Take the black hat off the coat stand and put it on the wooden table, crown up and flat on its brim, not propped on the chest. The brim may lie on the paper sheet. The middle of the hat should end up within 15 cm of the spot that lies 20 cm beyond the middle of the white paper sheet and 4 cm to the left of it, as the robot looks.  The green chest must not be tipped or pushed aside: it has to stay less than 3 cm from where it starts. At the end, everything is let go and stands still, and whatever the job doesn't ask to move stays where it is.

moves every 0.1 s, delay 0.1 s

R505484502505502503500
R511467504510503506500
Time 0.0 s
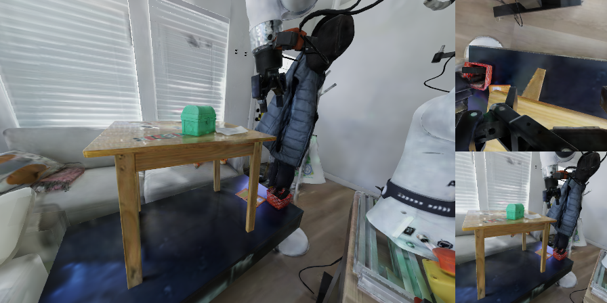C518 R535503370525597502428520433088e631414328

R517448507517505510500
R524435509521506513500
R530431508523507514500
R535432508523508514500
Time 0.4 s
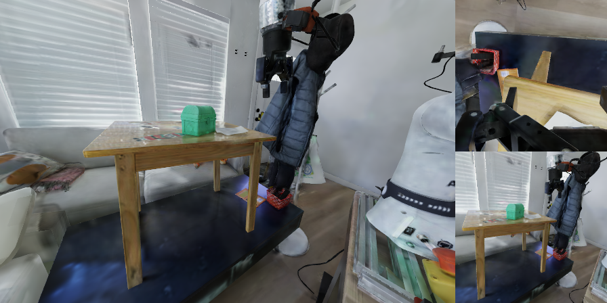C518 R537486373514598517423521440088e640416321

R537435509523508514500
R537438511523508513500
R537439513523508513500
R537440515523509513500
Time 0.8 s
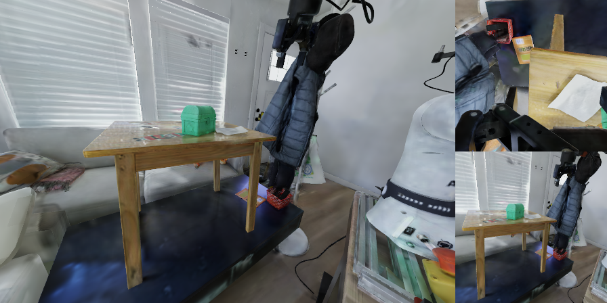C518 R546466375502592538417523450088e654422309

R536441517522509514500
R536442518522508514500
R536443519522508514500
R537444519523508514500
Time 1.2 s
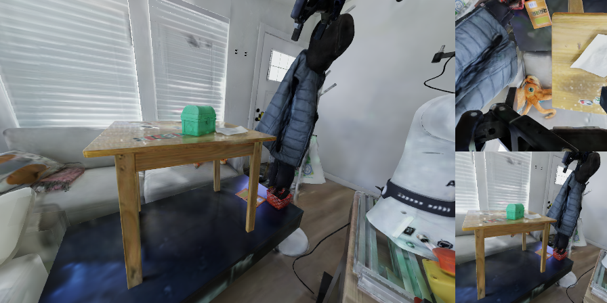C518 R555447380494582557410520461088e664430299

R538445520523508514500
R539446520523508514500
R540447521522508514500
R541448522522507514500
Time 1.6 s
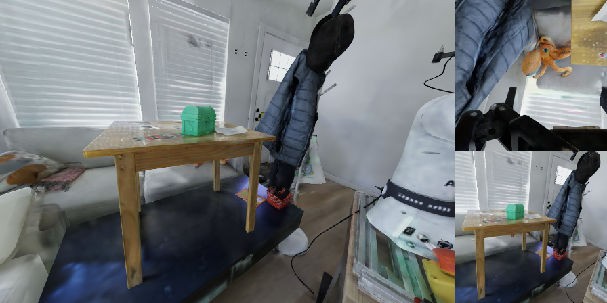C518 R564430385487566574405515471088e671438292

R543449523522507514500
R544450524522508514500
R546452525522508514500
R547454525522508514500
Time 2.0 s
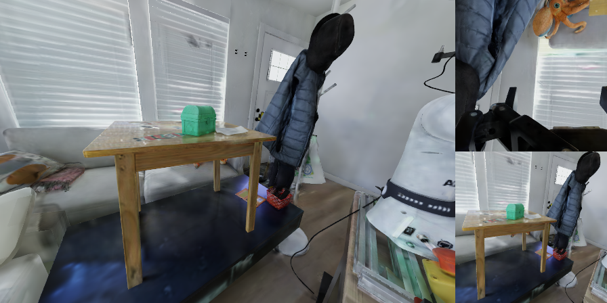C518 R576413392484546587402506479088e674447285

R535470518516506510500
R522485510510504505500
R511495504505502502500
R505498503503502501500
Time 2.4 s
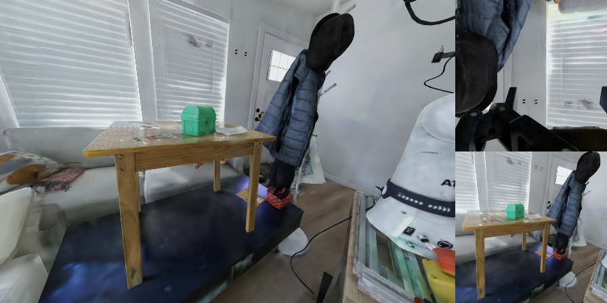C518 R583406396485534593401500484088e675452281

R504499503
R504499503
R503499503
R503499501
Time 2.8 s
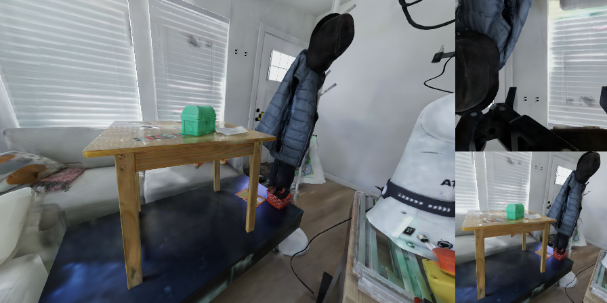C518 R584406397486533593401500485088e675453280

hold
hold
hold
hold
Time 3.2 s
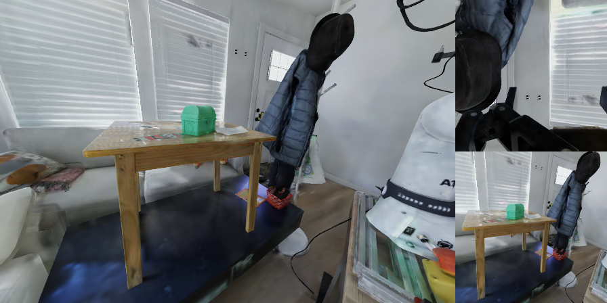C518 R585406397486532594401500485088e675453280

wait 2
R502499504e502499502
R512497515498499500500e505496506
R528495531496498501500e509493512
R545495550493496501500e514489520
R559498567492495499500e519486527
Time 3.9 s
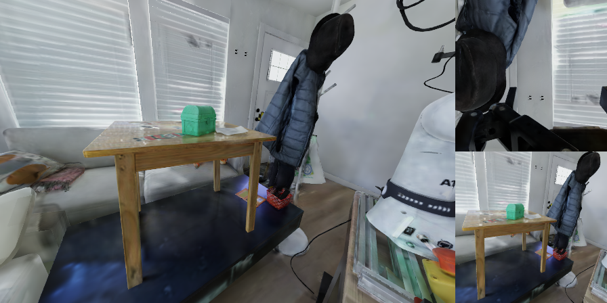C518 R592404403486534593401497486088e676453281

R568506579490494498500e522483533
R572516585489493498500e524482538
R572524585489493498500e524483540
R570530580490494497500e522484539
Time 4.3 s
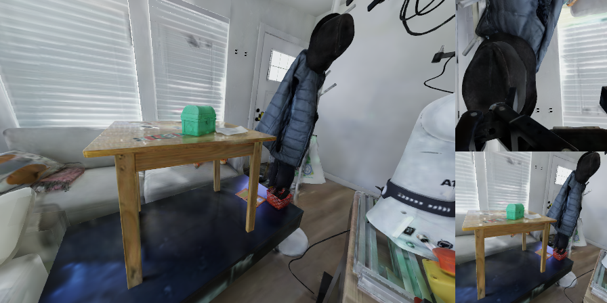C518 R617409427484542589401495484088e681451288

R562533570491495496500e519486536
R550530557492496496500e514488531
R532521540494496496500e509489524
R515509525497497497500e505490517
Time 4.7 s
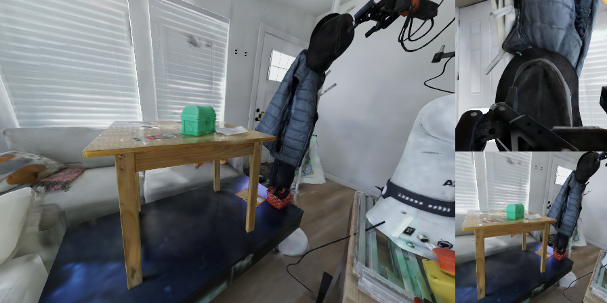C518 R635420445482550585402495482088e686449295

R504501514498498497500
R499497509499498497500
R498497508499498497500
R498497507499498497500
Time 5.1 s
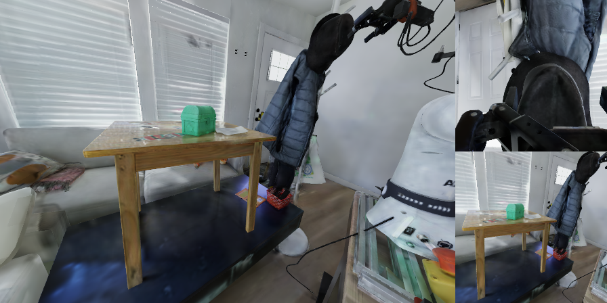C518 R637421447482550584402495482088e687449297

R498497507499498497500
R498498506499498498500
R498499505
R500500503
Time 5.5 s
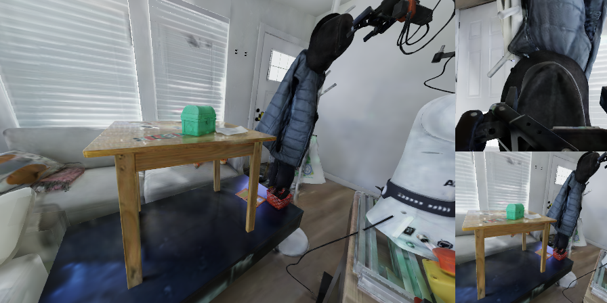C518 R636420448482551584402497481088e687447298

hold
R501502499
R501502497
R500502497
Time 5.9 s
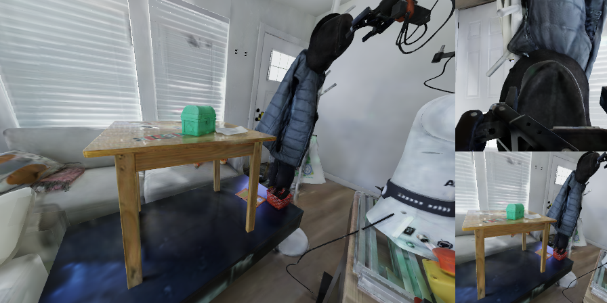C518 R636420449482551584402497480088e687447299

R500501497
R500501497
R500500497
R499500497
R499500498
R499501498
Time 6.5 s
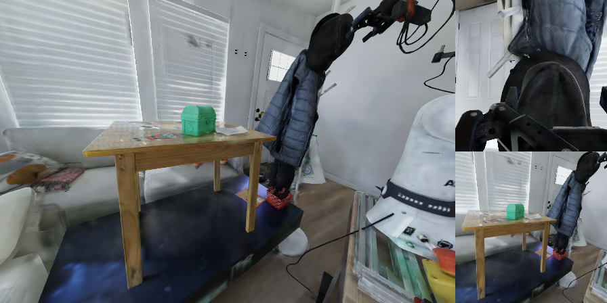C518 R636420449482551584402497480088e687447299

R498501498
R498501499
R498501499
R498501499
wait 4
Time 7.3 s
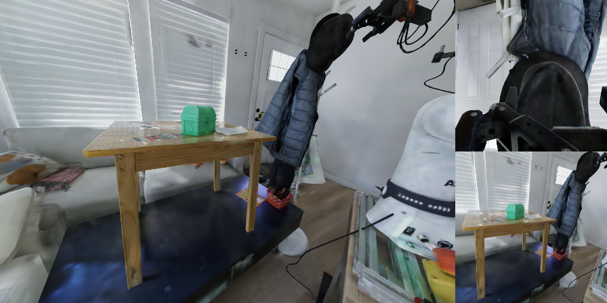C518 R636420448481552584402497480088e687447299

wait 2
R499508508
R496517516
R495524524
R494526531
R494522537
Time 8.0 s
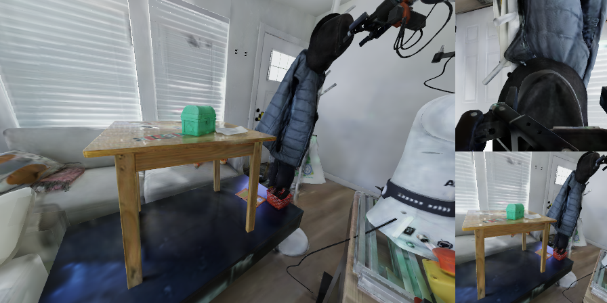C518 R634426451480553583402496479088e687446300

R493518540502502499500
R495510533502503500500
R495501532502503500500
R497494530502503500500
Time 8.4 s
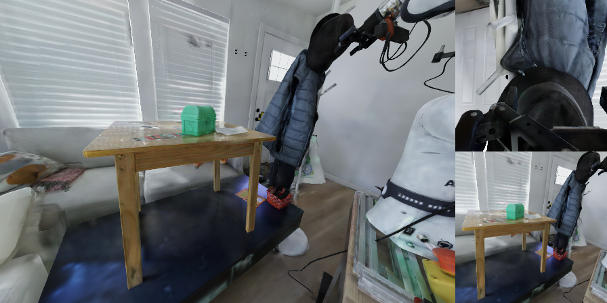C518 R632432459480553582402497478088e686442304

R499489529502503501500
R501483526502503501500
R502478522502503501500
R503476517502503501500
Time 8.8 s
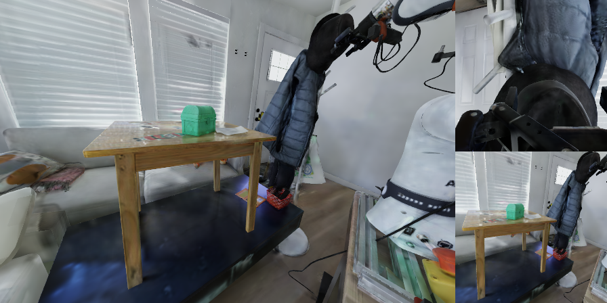C518 R631430463480553583402497478088e685439307

R504477514502503501500
R503484511
R503490509
R502494508
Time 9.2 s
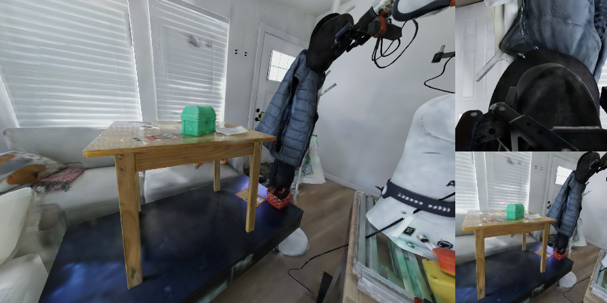C518 R632425465480551584402497479088e684438309

R501495508
R501495508
R501496508
R501496507
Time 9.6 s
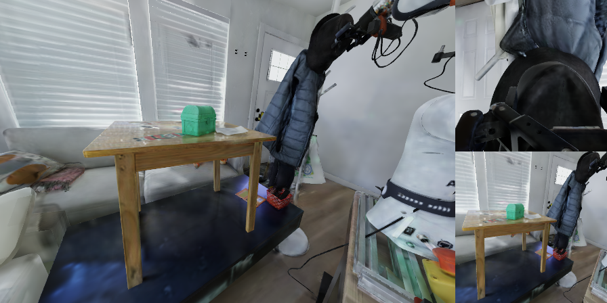C518 R632424465481551584402497479088e684437309

R501497506
R501498504
R501499502
hold
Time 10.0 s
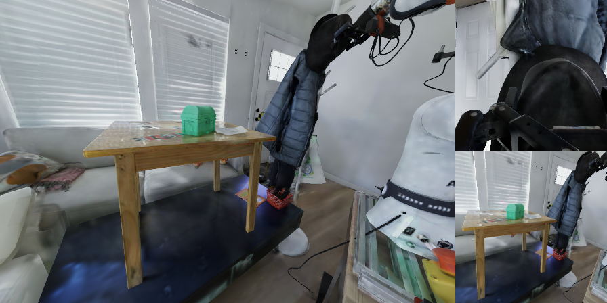C518 R632424467482551584402497481088e683436310

hold
R501501499
hold
R501501499500500499460
R500501498500499500460
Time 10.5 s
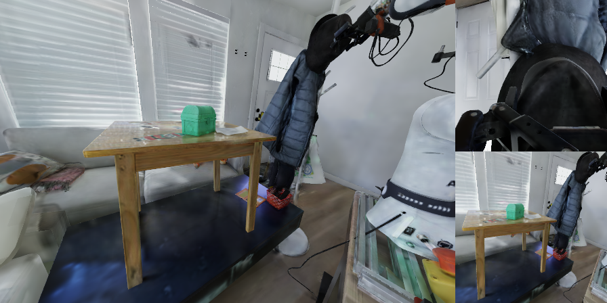C518 R632424467482551584402497481086e683436311

R500501498500499500460
R500501498500499500460
R500501498500499500460
R500501498
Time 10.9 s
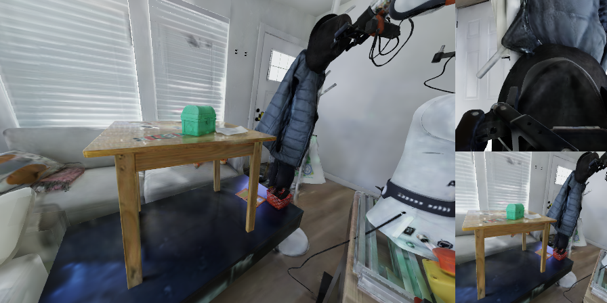C518 R632424467482551584402497481086e683436311

hold
hold
hold
hold
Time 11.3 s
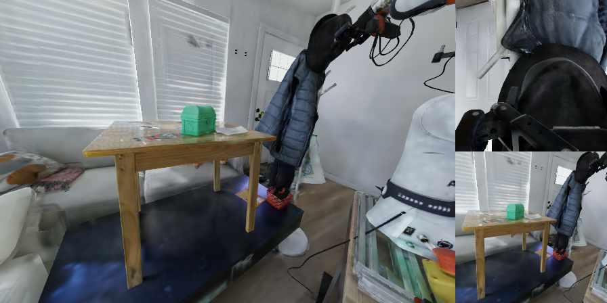C518 R632424467482551584402497481086e684437311

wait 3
R501495493
R502489485
R504482473499501500490
R506476463498502501490
R506478468499502502490
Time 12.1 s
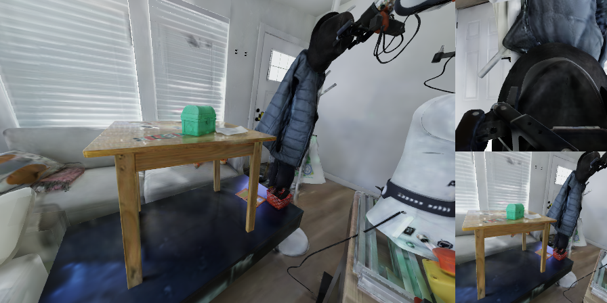C518 R633421461482552583402497480086e685439308

R506477465498504503490
R505478463496505504490
R503477458495506505490
R502480468496505504490
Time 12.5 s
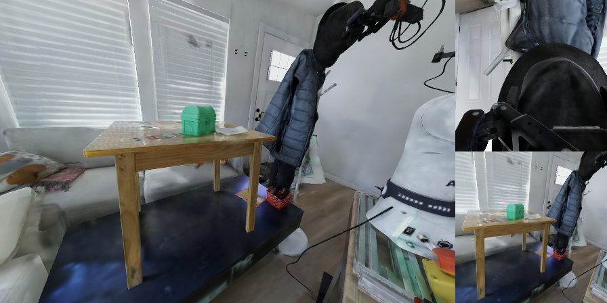C518 R635416451483554582402495482086e686443303

R492482470494508506490
R481486470492510508490
R472486468490512510490
R477487476492510508490
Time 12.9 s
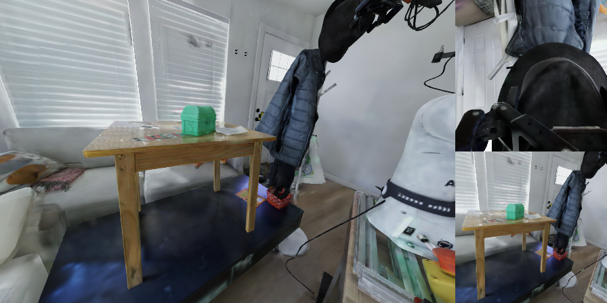C518 R631413440484558580401489488086e684444300

R473489482491512508490
R468492485489513509490
R460493485488514510490
R468493492491512507490
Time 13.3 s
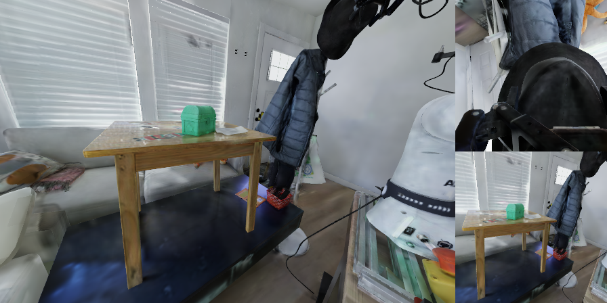C518 R623412432485564575402481497086e680441298

R466493493490512507490
R464495492489513508490
R458495488488514510490
R453497489487515510490
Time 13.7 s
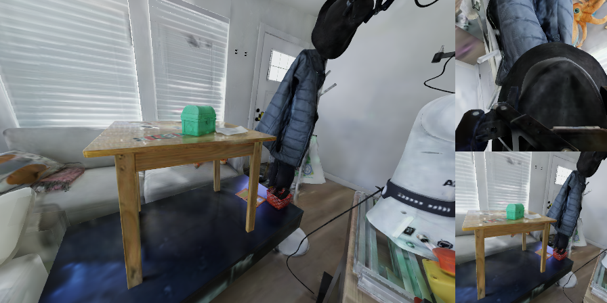C518 R613412427487570570404475508086e674436299

R451499492486516510490
R450501495486516510490
R449503499486516510490
R448505502487515511490
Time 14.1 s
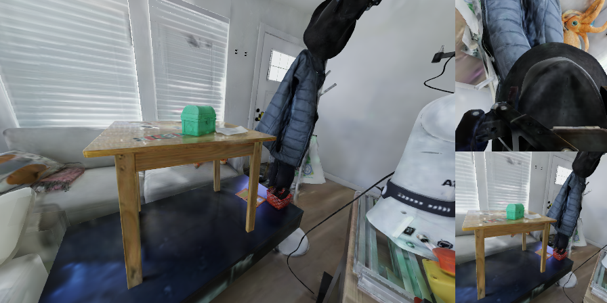C518 R600414422489577562408469522086e667430302

R448507504486515511490
R462504506490512508490
R462506507490512508490
R460508508489513508490
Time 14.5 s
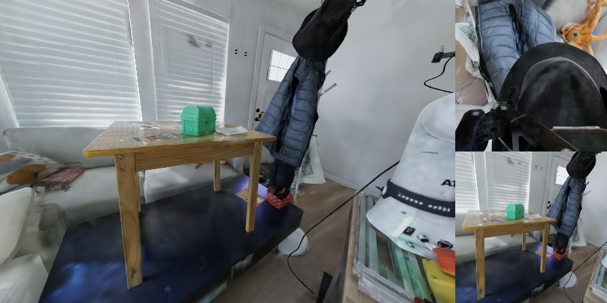C518 R587417421489582556413465534086e660424306

R454512507488514510490
R460509508490512508490
R459511511489512508490
R458513513489512508490
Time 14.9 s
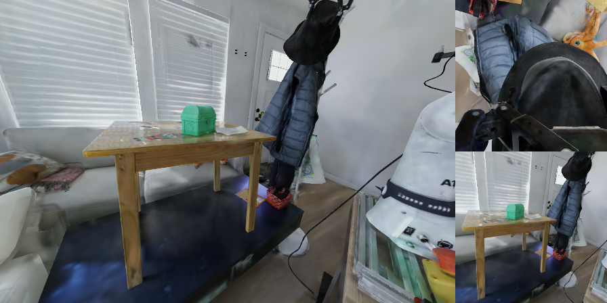C518 R577421421487586549419462545086e655421311

R454515514488513509490
R460513513490511508490
R459514515490511508490
R457515516489512508490
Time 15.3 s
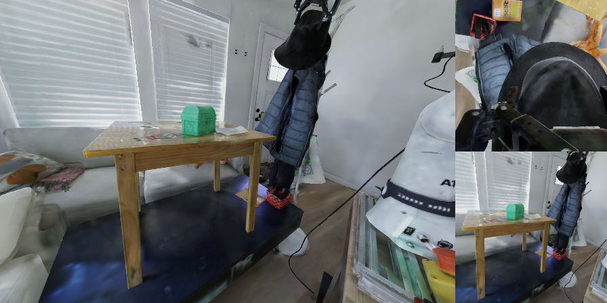C518 R566426423486590542425463555086e649418316

R453517518489513509490
R459513517491511508490
R457514519491511509490
R455515520490512510490
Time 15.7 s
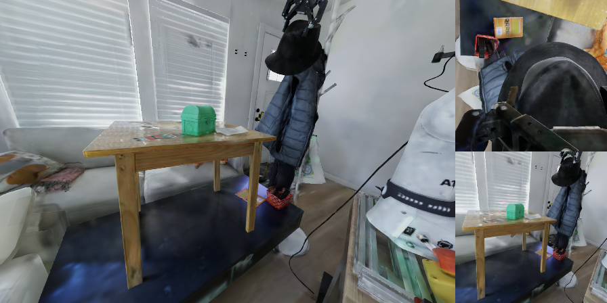C518 R556432425484592535432464564086e643416322

R452517520489513510490
R459514519491511509490
R457515520491511509490
R455516520490512509490
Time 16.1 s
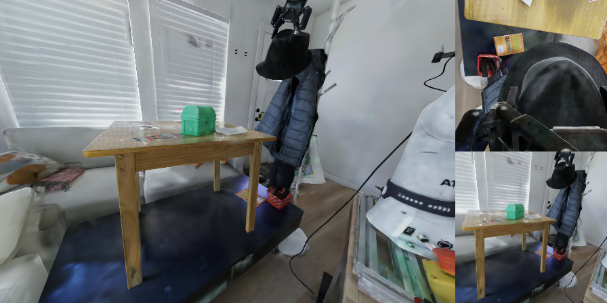C518 R545437427481594529439466572086e638414328

R451518520489513510490
R458515519491511509490
R456516520491511509490
R455516520490512510490
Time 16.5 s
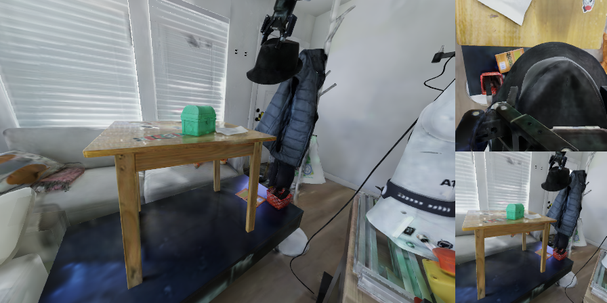C518 R535443430477595523447468579086e632414335

R450518520489513510490
R457515518490512509490
R456516519490512509490
R454517519489512510490
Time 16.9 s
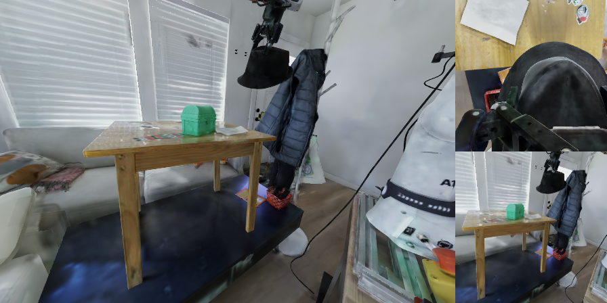C518 R524448433473595518456472585086e626414341

R450519520488513511490
R457516518490511509490
R455517518490512509490
R453517518489512509490
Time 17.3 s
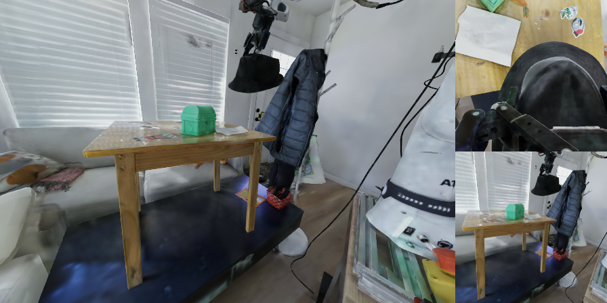C518 R514453436468594512464476590086e621416347

R449519518488513510490
R456516517489511509490
R455518519489512509490
R454518519489512510490
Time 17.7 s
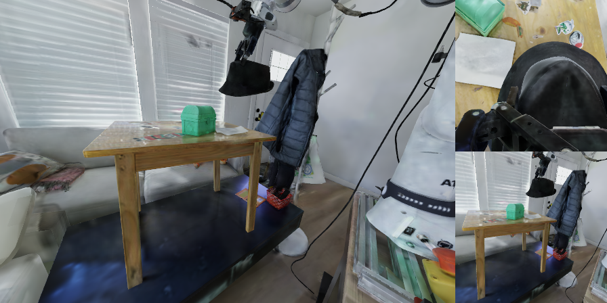C518 R503459438463593507472481594086e615418353

R450520520488513510490
R457517518489511509490
R457519518489511508490
R455520519489512508490
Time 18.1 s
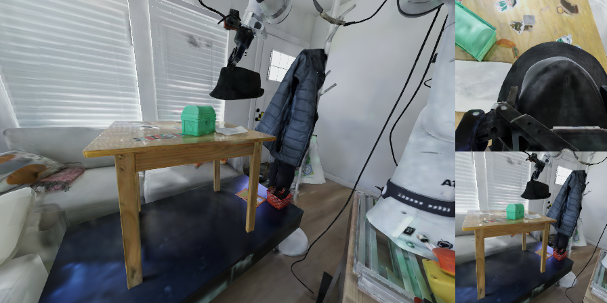C518 R492465440458591503480487597086e609421359

R452523520489512509490
R458519518490511508490
R458522519491510508490
R457523519491510507490
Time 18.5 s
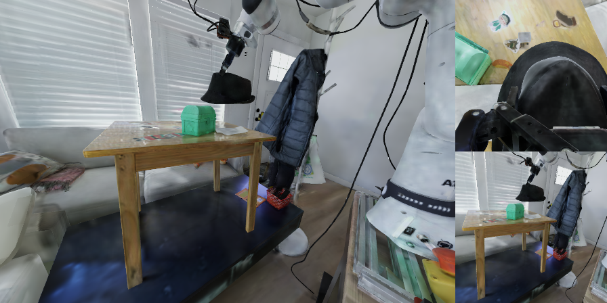C518 R482471443454589500486493599086e603425365

R455526520490510508490
R461522518491509507490
R461525519492509507490
R460526520492509506490
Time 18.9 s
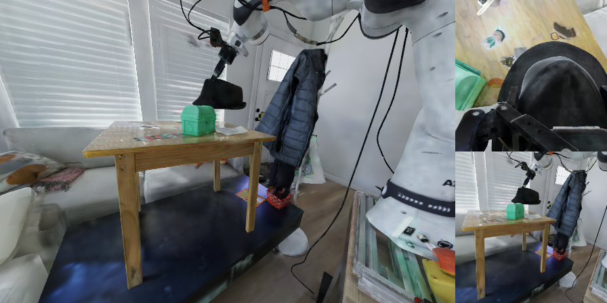C518 R472478445451587498490497599086e597431369

R458528520492509506490
R463524518492509506490
R465523518493508506490
R469520518493508506490
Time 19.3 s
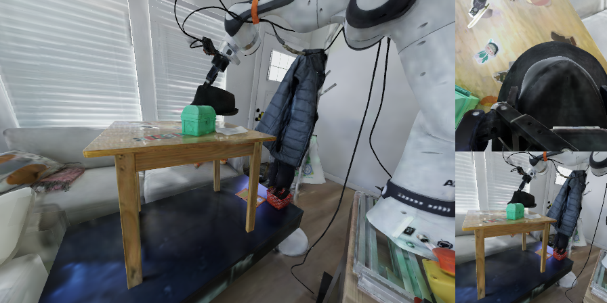C518 R464486447449586497494500600086e591437374

R473517517494507505490
R476515516494507505490
R479513515494507505490
R481511514494507504490
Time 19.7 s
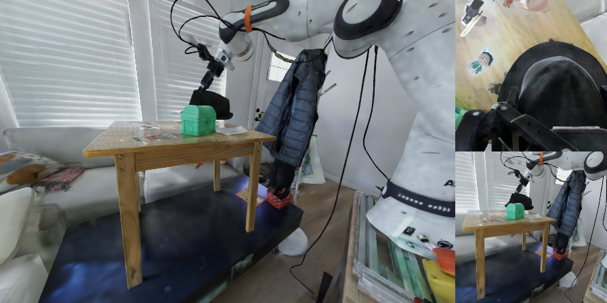C518 R458490449448585496495501600086e587442376

R483509513494507504490
R485509513495506504490
R486509512495506504490
R487510512495506504490
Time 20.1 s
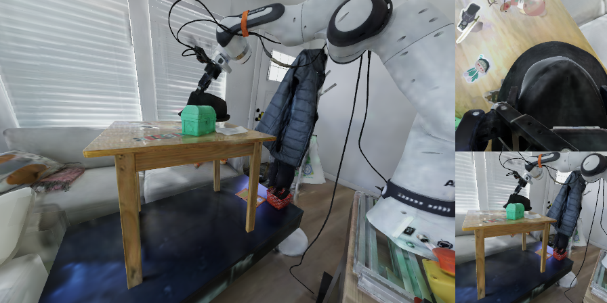C518 R455492449447585496496502600086e584445378

R489508512495506504490
R491506512495506504490
R492505511495506503490
R493503510495506503490
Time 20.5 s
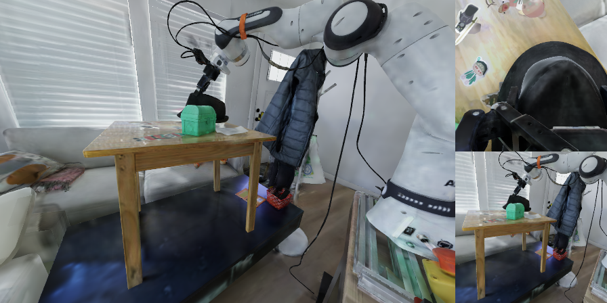C518 R454493450446584496496502600085e583447379

R494503510495506503490
R495504509495506503490
R497504508496505503490
R498503507497503502490
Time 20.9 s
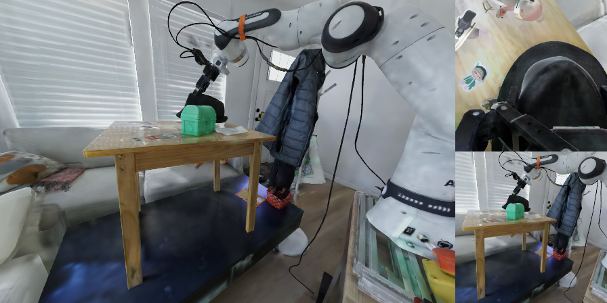C518 R452494451445583496499505600085e582448379

R500501505
R500499502
hold
R500499498
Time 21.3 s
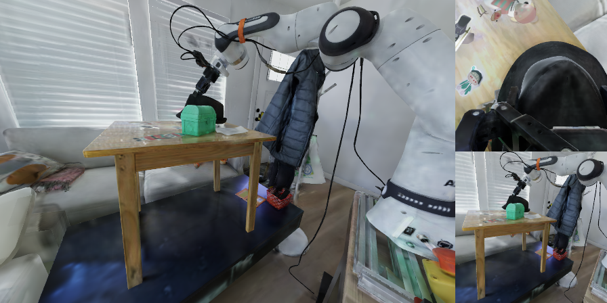C518 R452495453444583495501506600085e582449380

R501499497
R501500498
R502501499
R502501499
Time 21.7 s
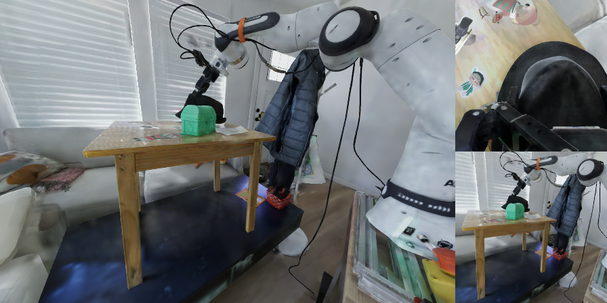C518 R452495452444583495501507600085e582450380

R502501499
R502501499
R502501499
R502501499
R502501499
R502501499
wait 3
R502503500
R502506500500499498490
R501506500
R501507501
R500509502501499498490
R499509503
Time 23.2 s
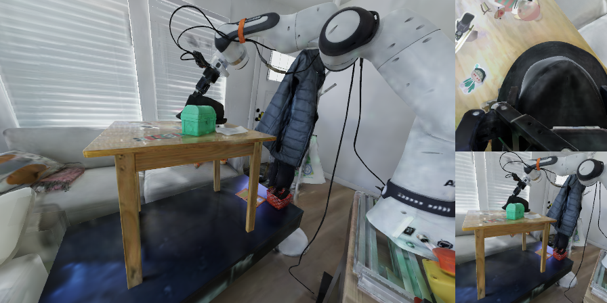C518 R453496452445583494500508600085e582450381

R499510503
R499510504
R499510504
R499510504
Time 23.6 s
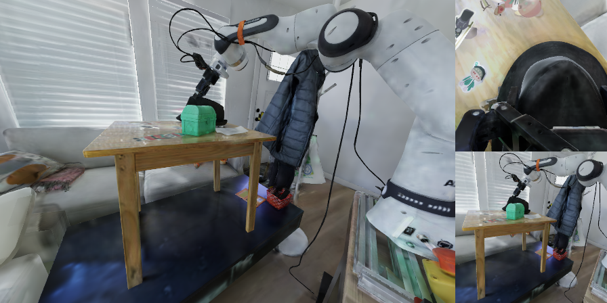C518 R453498451446584493500509600085e582450381

R499510504503499499490
R498510504503499500490
R498511505503499500490
R497511505503499500490
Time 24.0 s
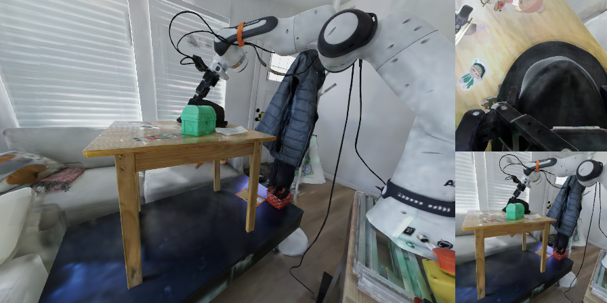C518 R453501451447584492500510600085e582450381

R497511506504500500490
R497513506504500500490
R500500500500500500490
R500500500
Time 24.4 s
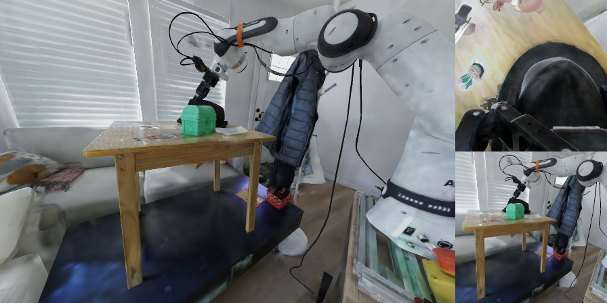C518 R453501451446584492500509600085e582450381

hold
hold
R500500500500500500514
hold
hold
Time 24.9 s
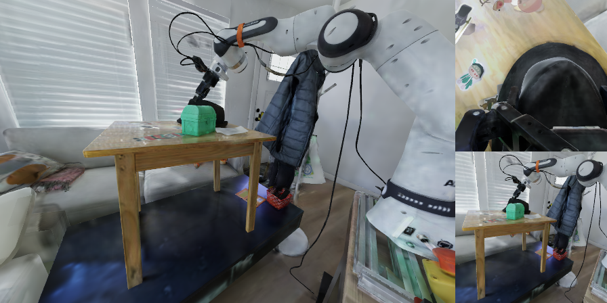C518 R453501451447584492500509600088e582450381

hold
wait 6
R496494501
R493489501
R492479501
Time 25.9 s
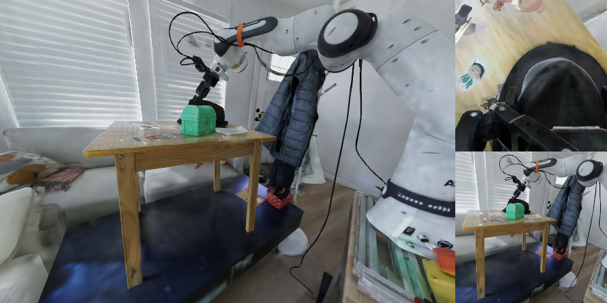C518 R453499451446584492500509600088e582451381

R491473502
R497466503
R502462504
R508459505
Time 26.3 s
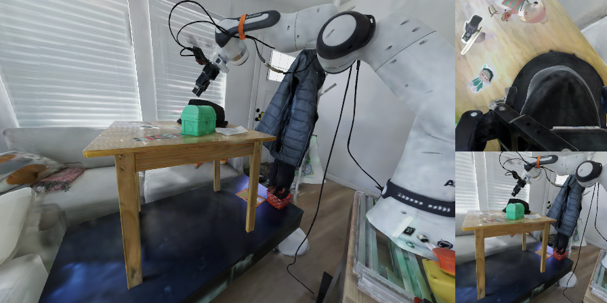C518 R453489450446584491499510599088e581451381

R511457505
R508471505
R505485505
R502498505
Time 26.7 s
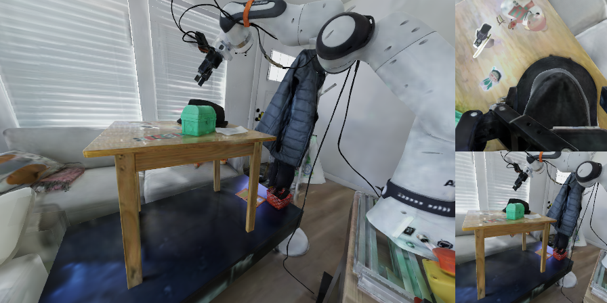C518 R456476450445583491499510600088e581451382

R500505505
R499507505
R499507505
R499505504
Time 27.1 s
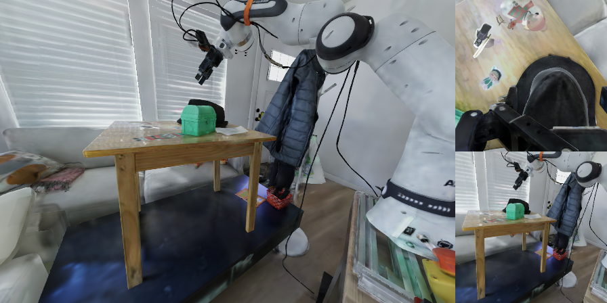C518 R456477451446584492499510600088e581452382

R498502503
R498500501
R498499499
R498499498
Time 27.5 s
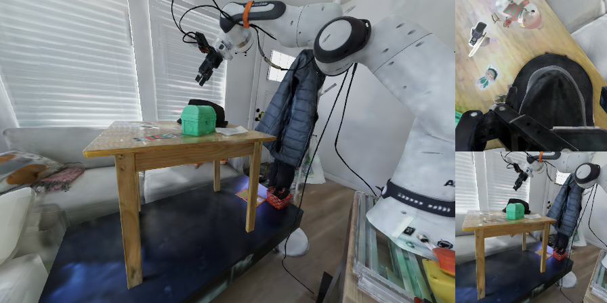C518 R456478452447584493500509600088e580453382

hold
hold
hold
hold
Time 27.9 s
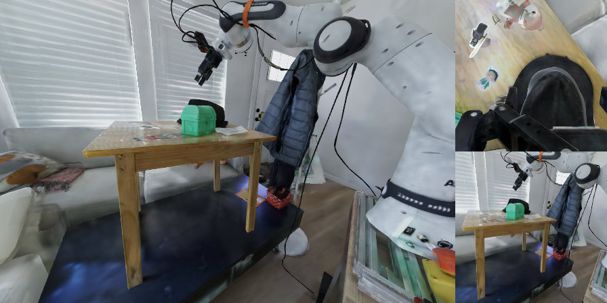C518 R456478451447584493500509600088e580454382

hold
hold
hold
hold
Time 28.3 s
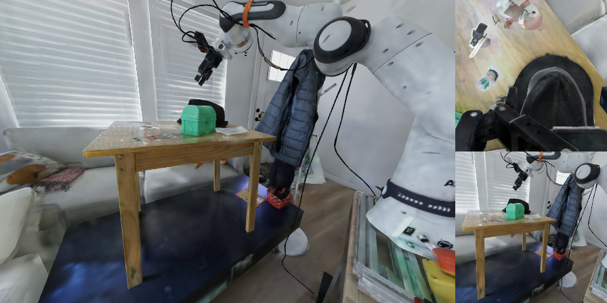C518 R456478451447584493500509600088e580454382

hold
hold
hold
hold
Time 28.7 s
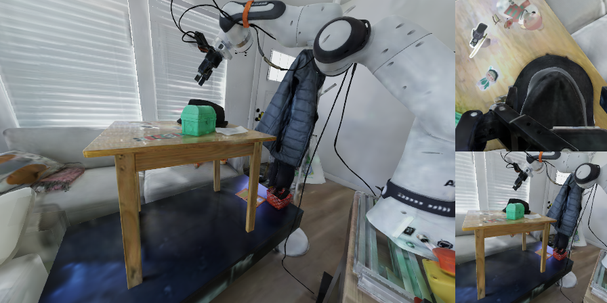C518 R456478451447584493500509600088e580454382

hold
hold
hold
hold
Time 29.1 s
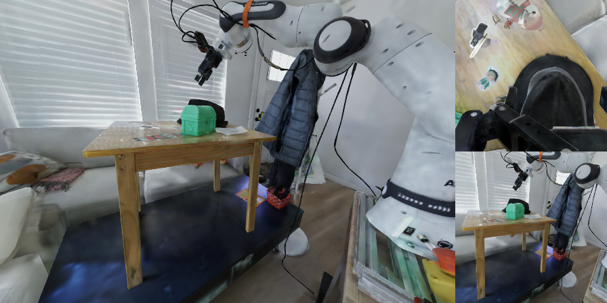C518 R456478451446584493500509600088e580454382

done
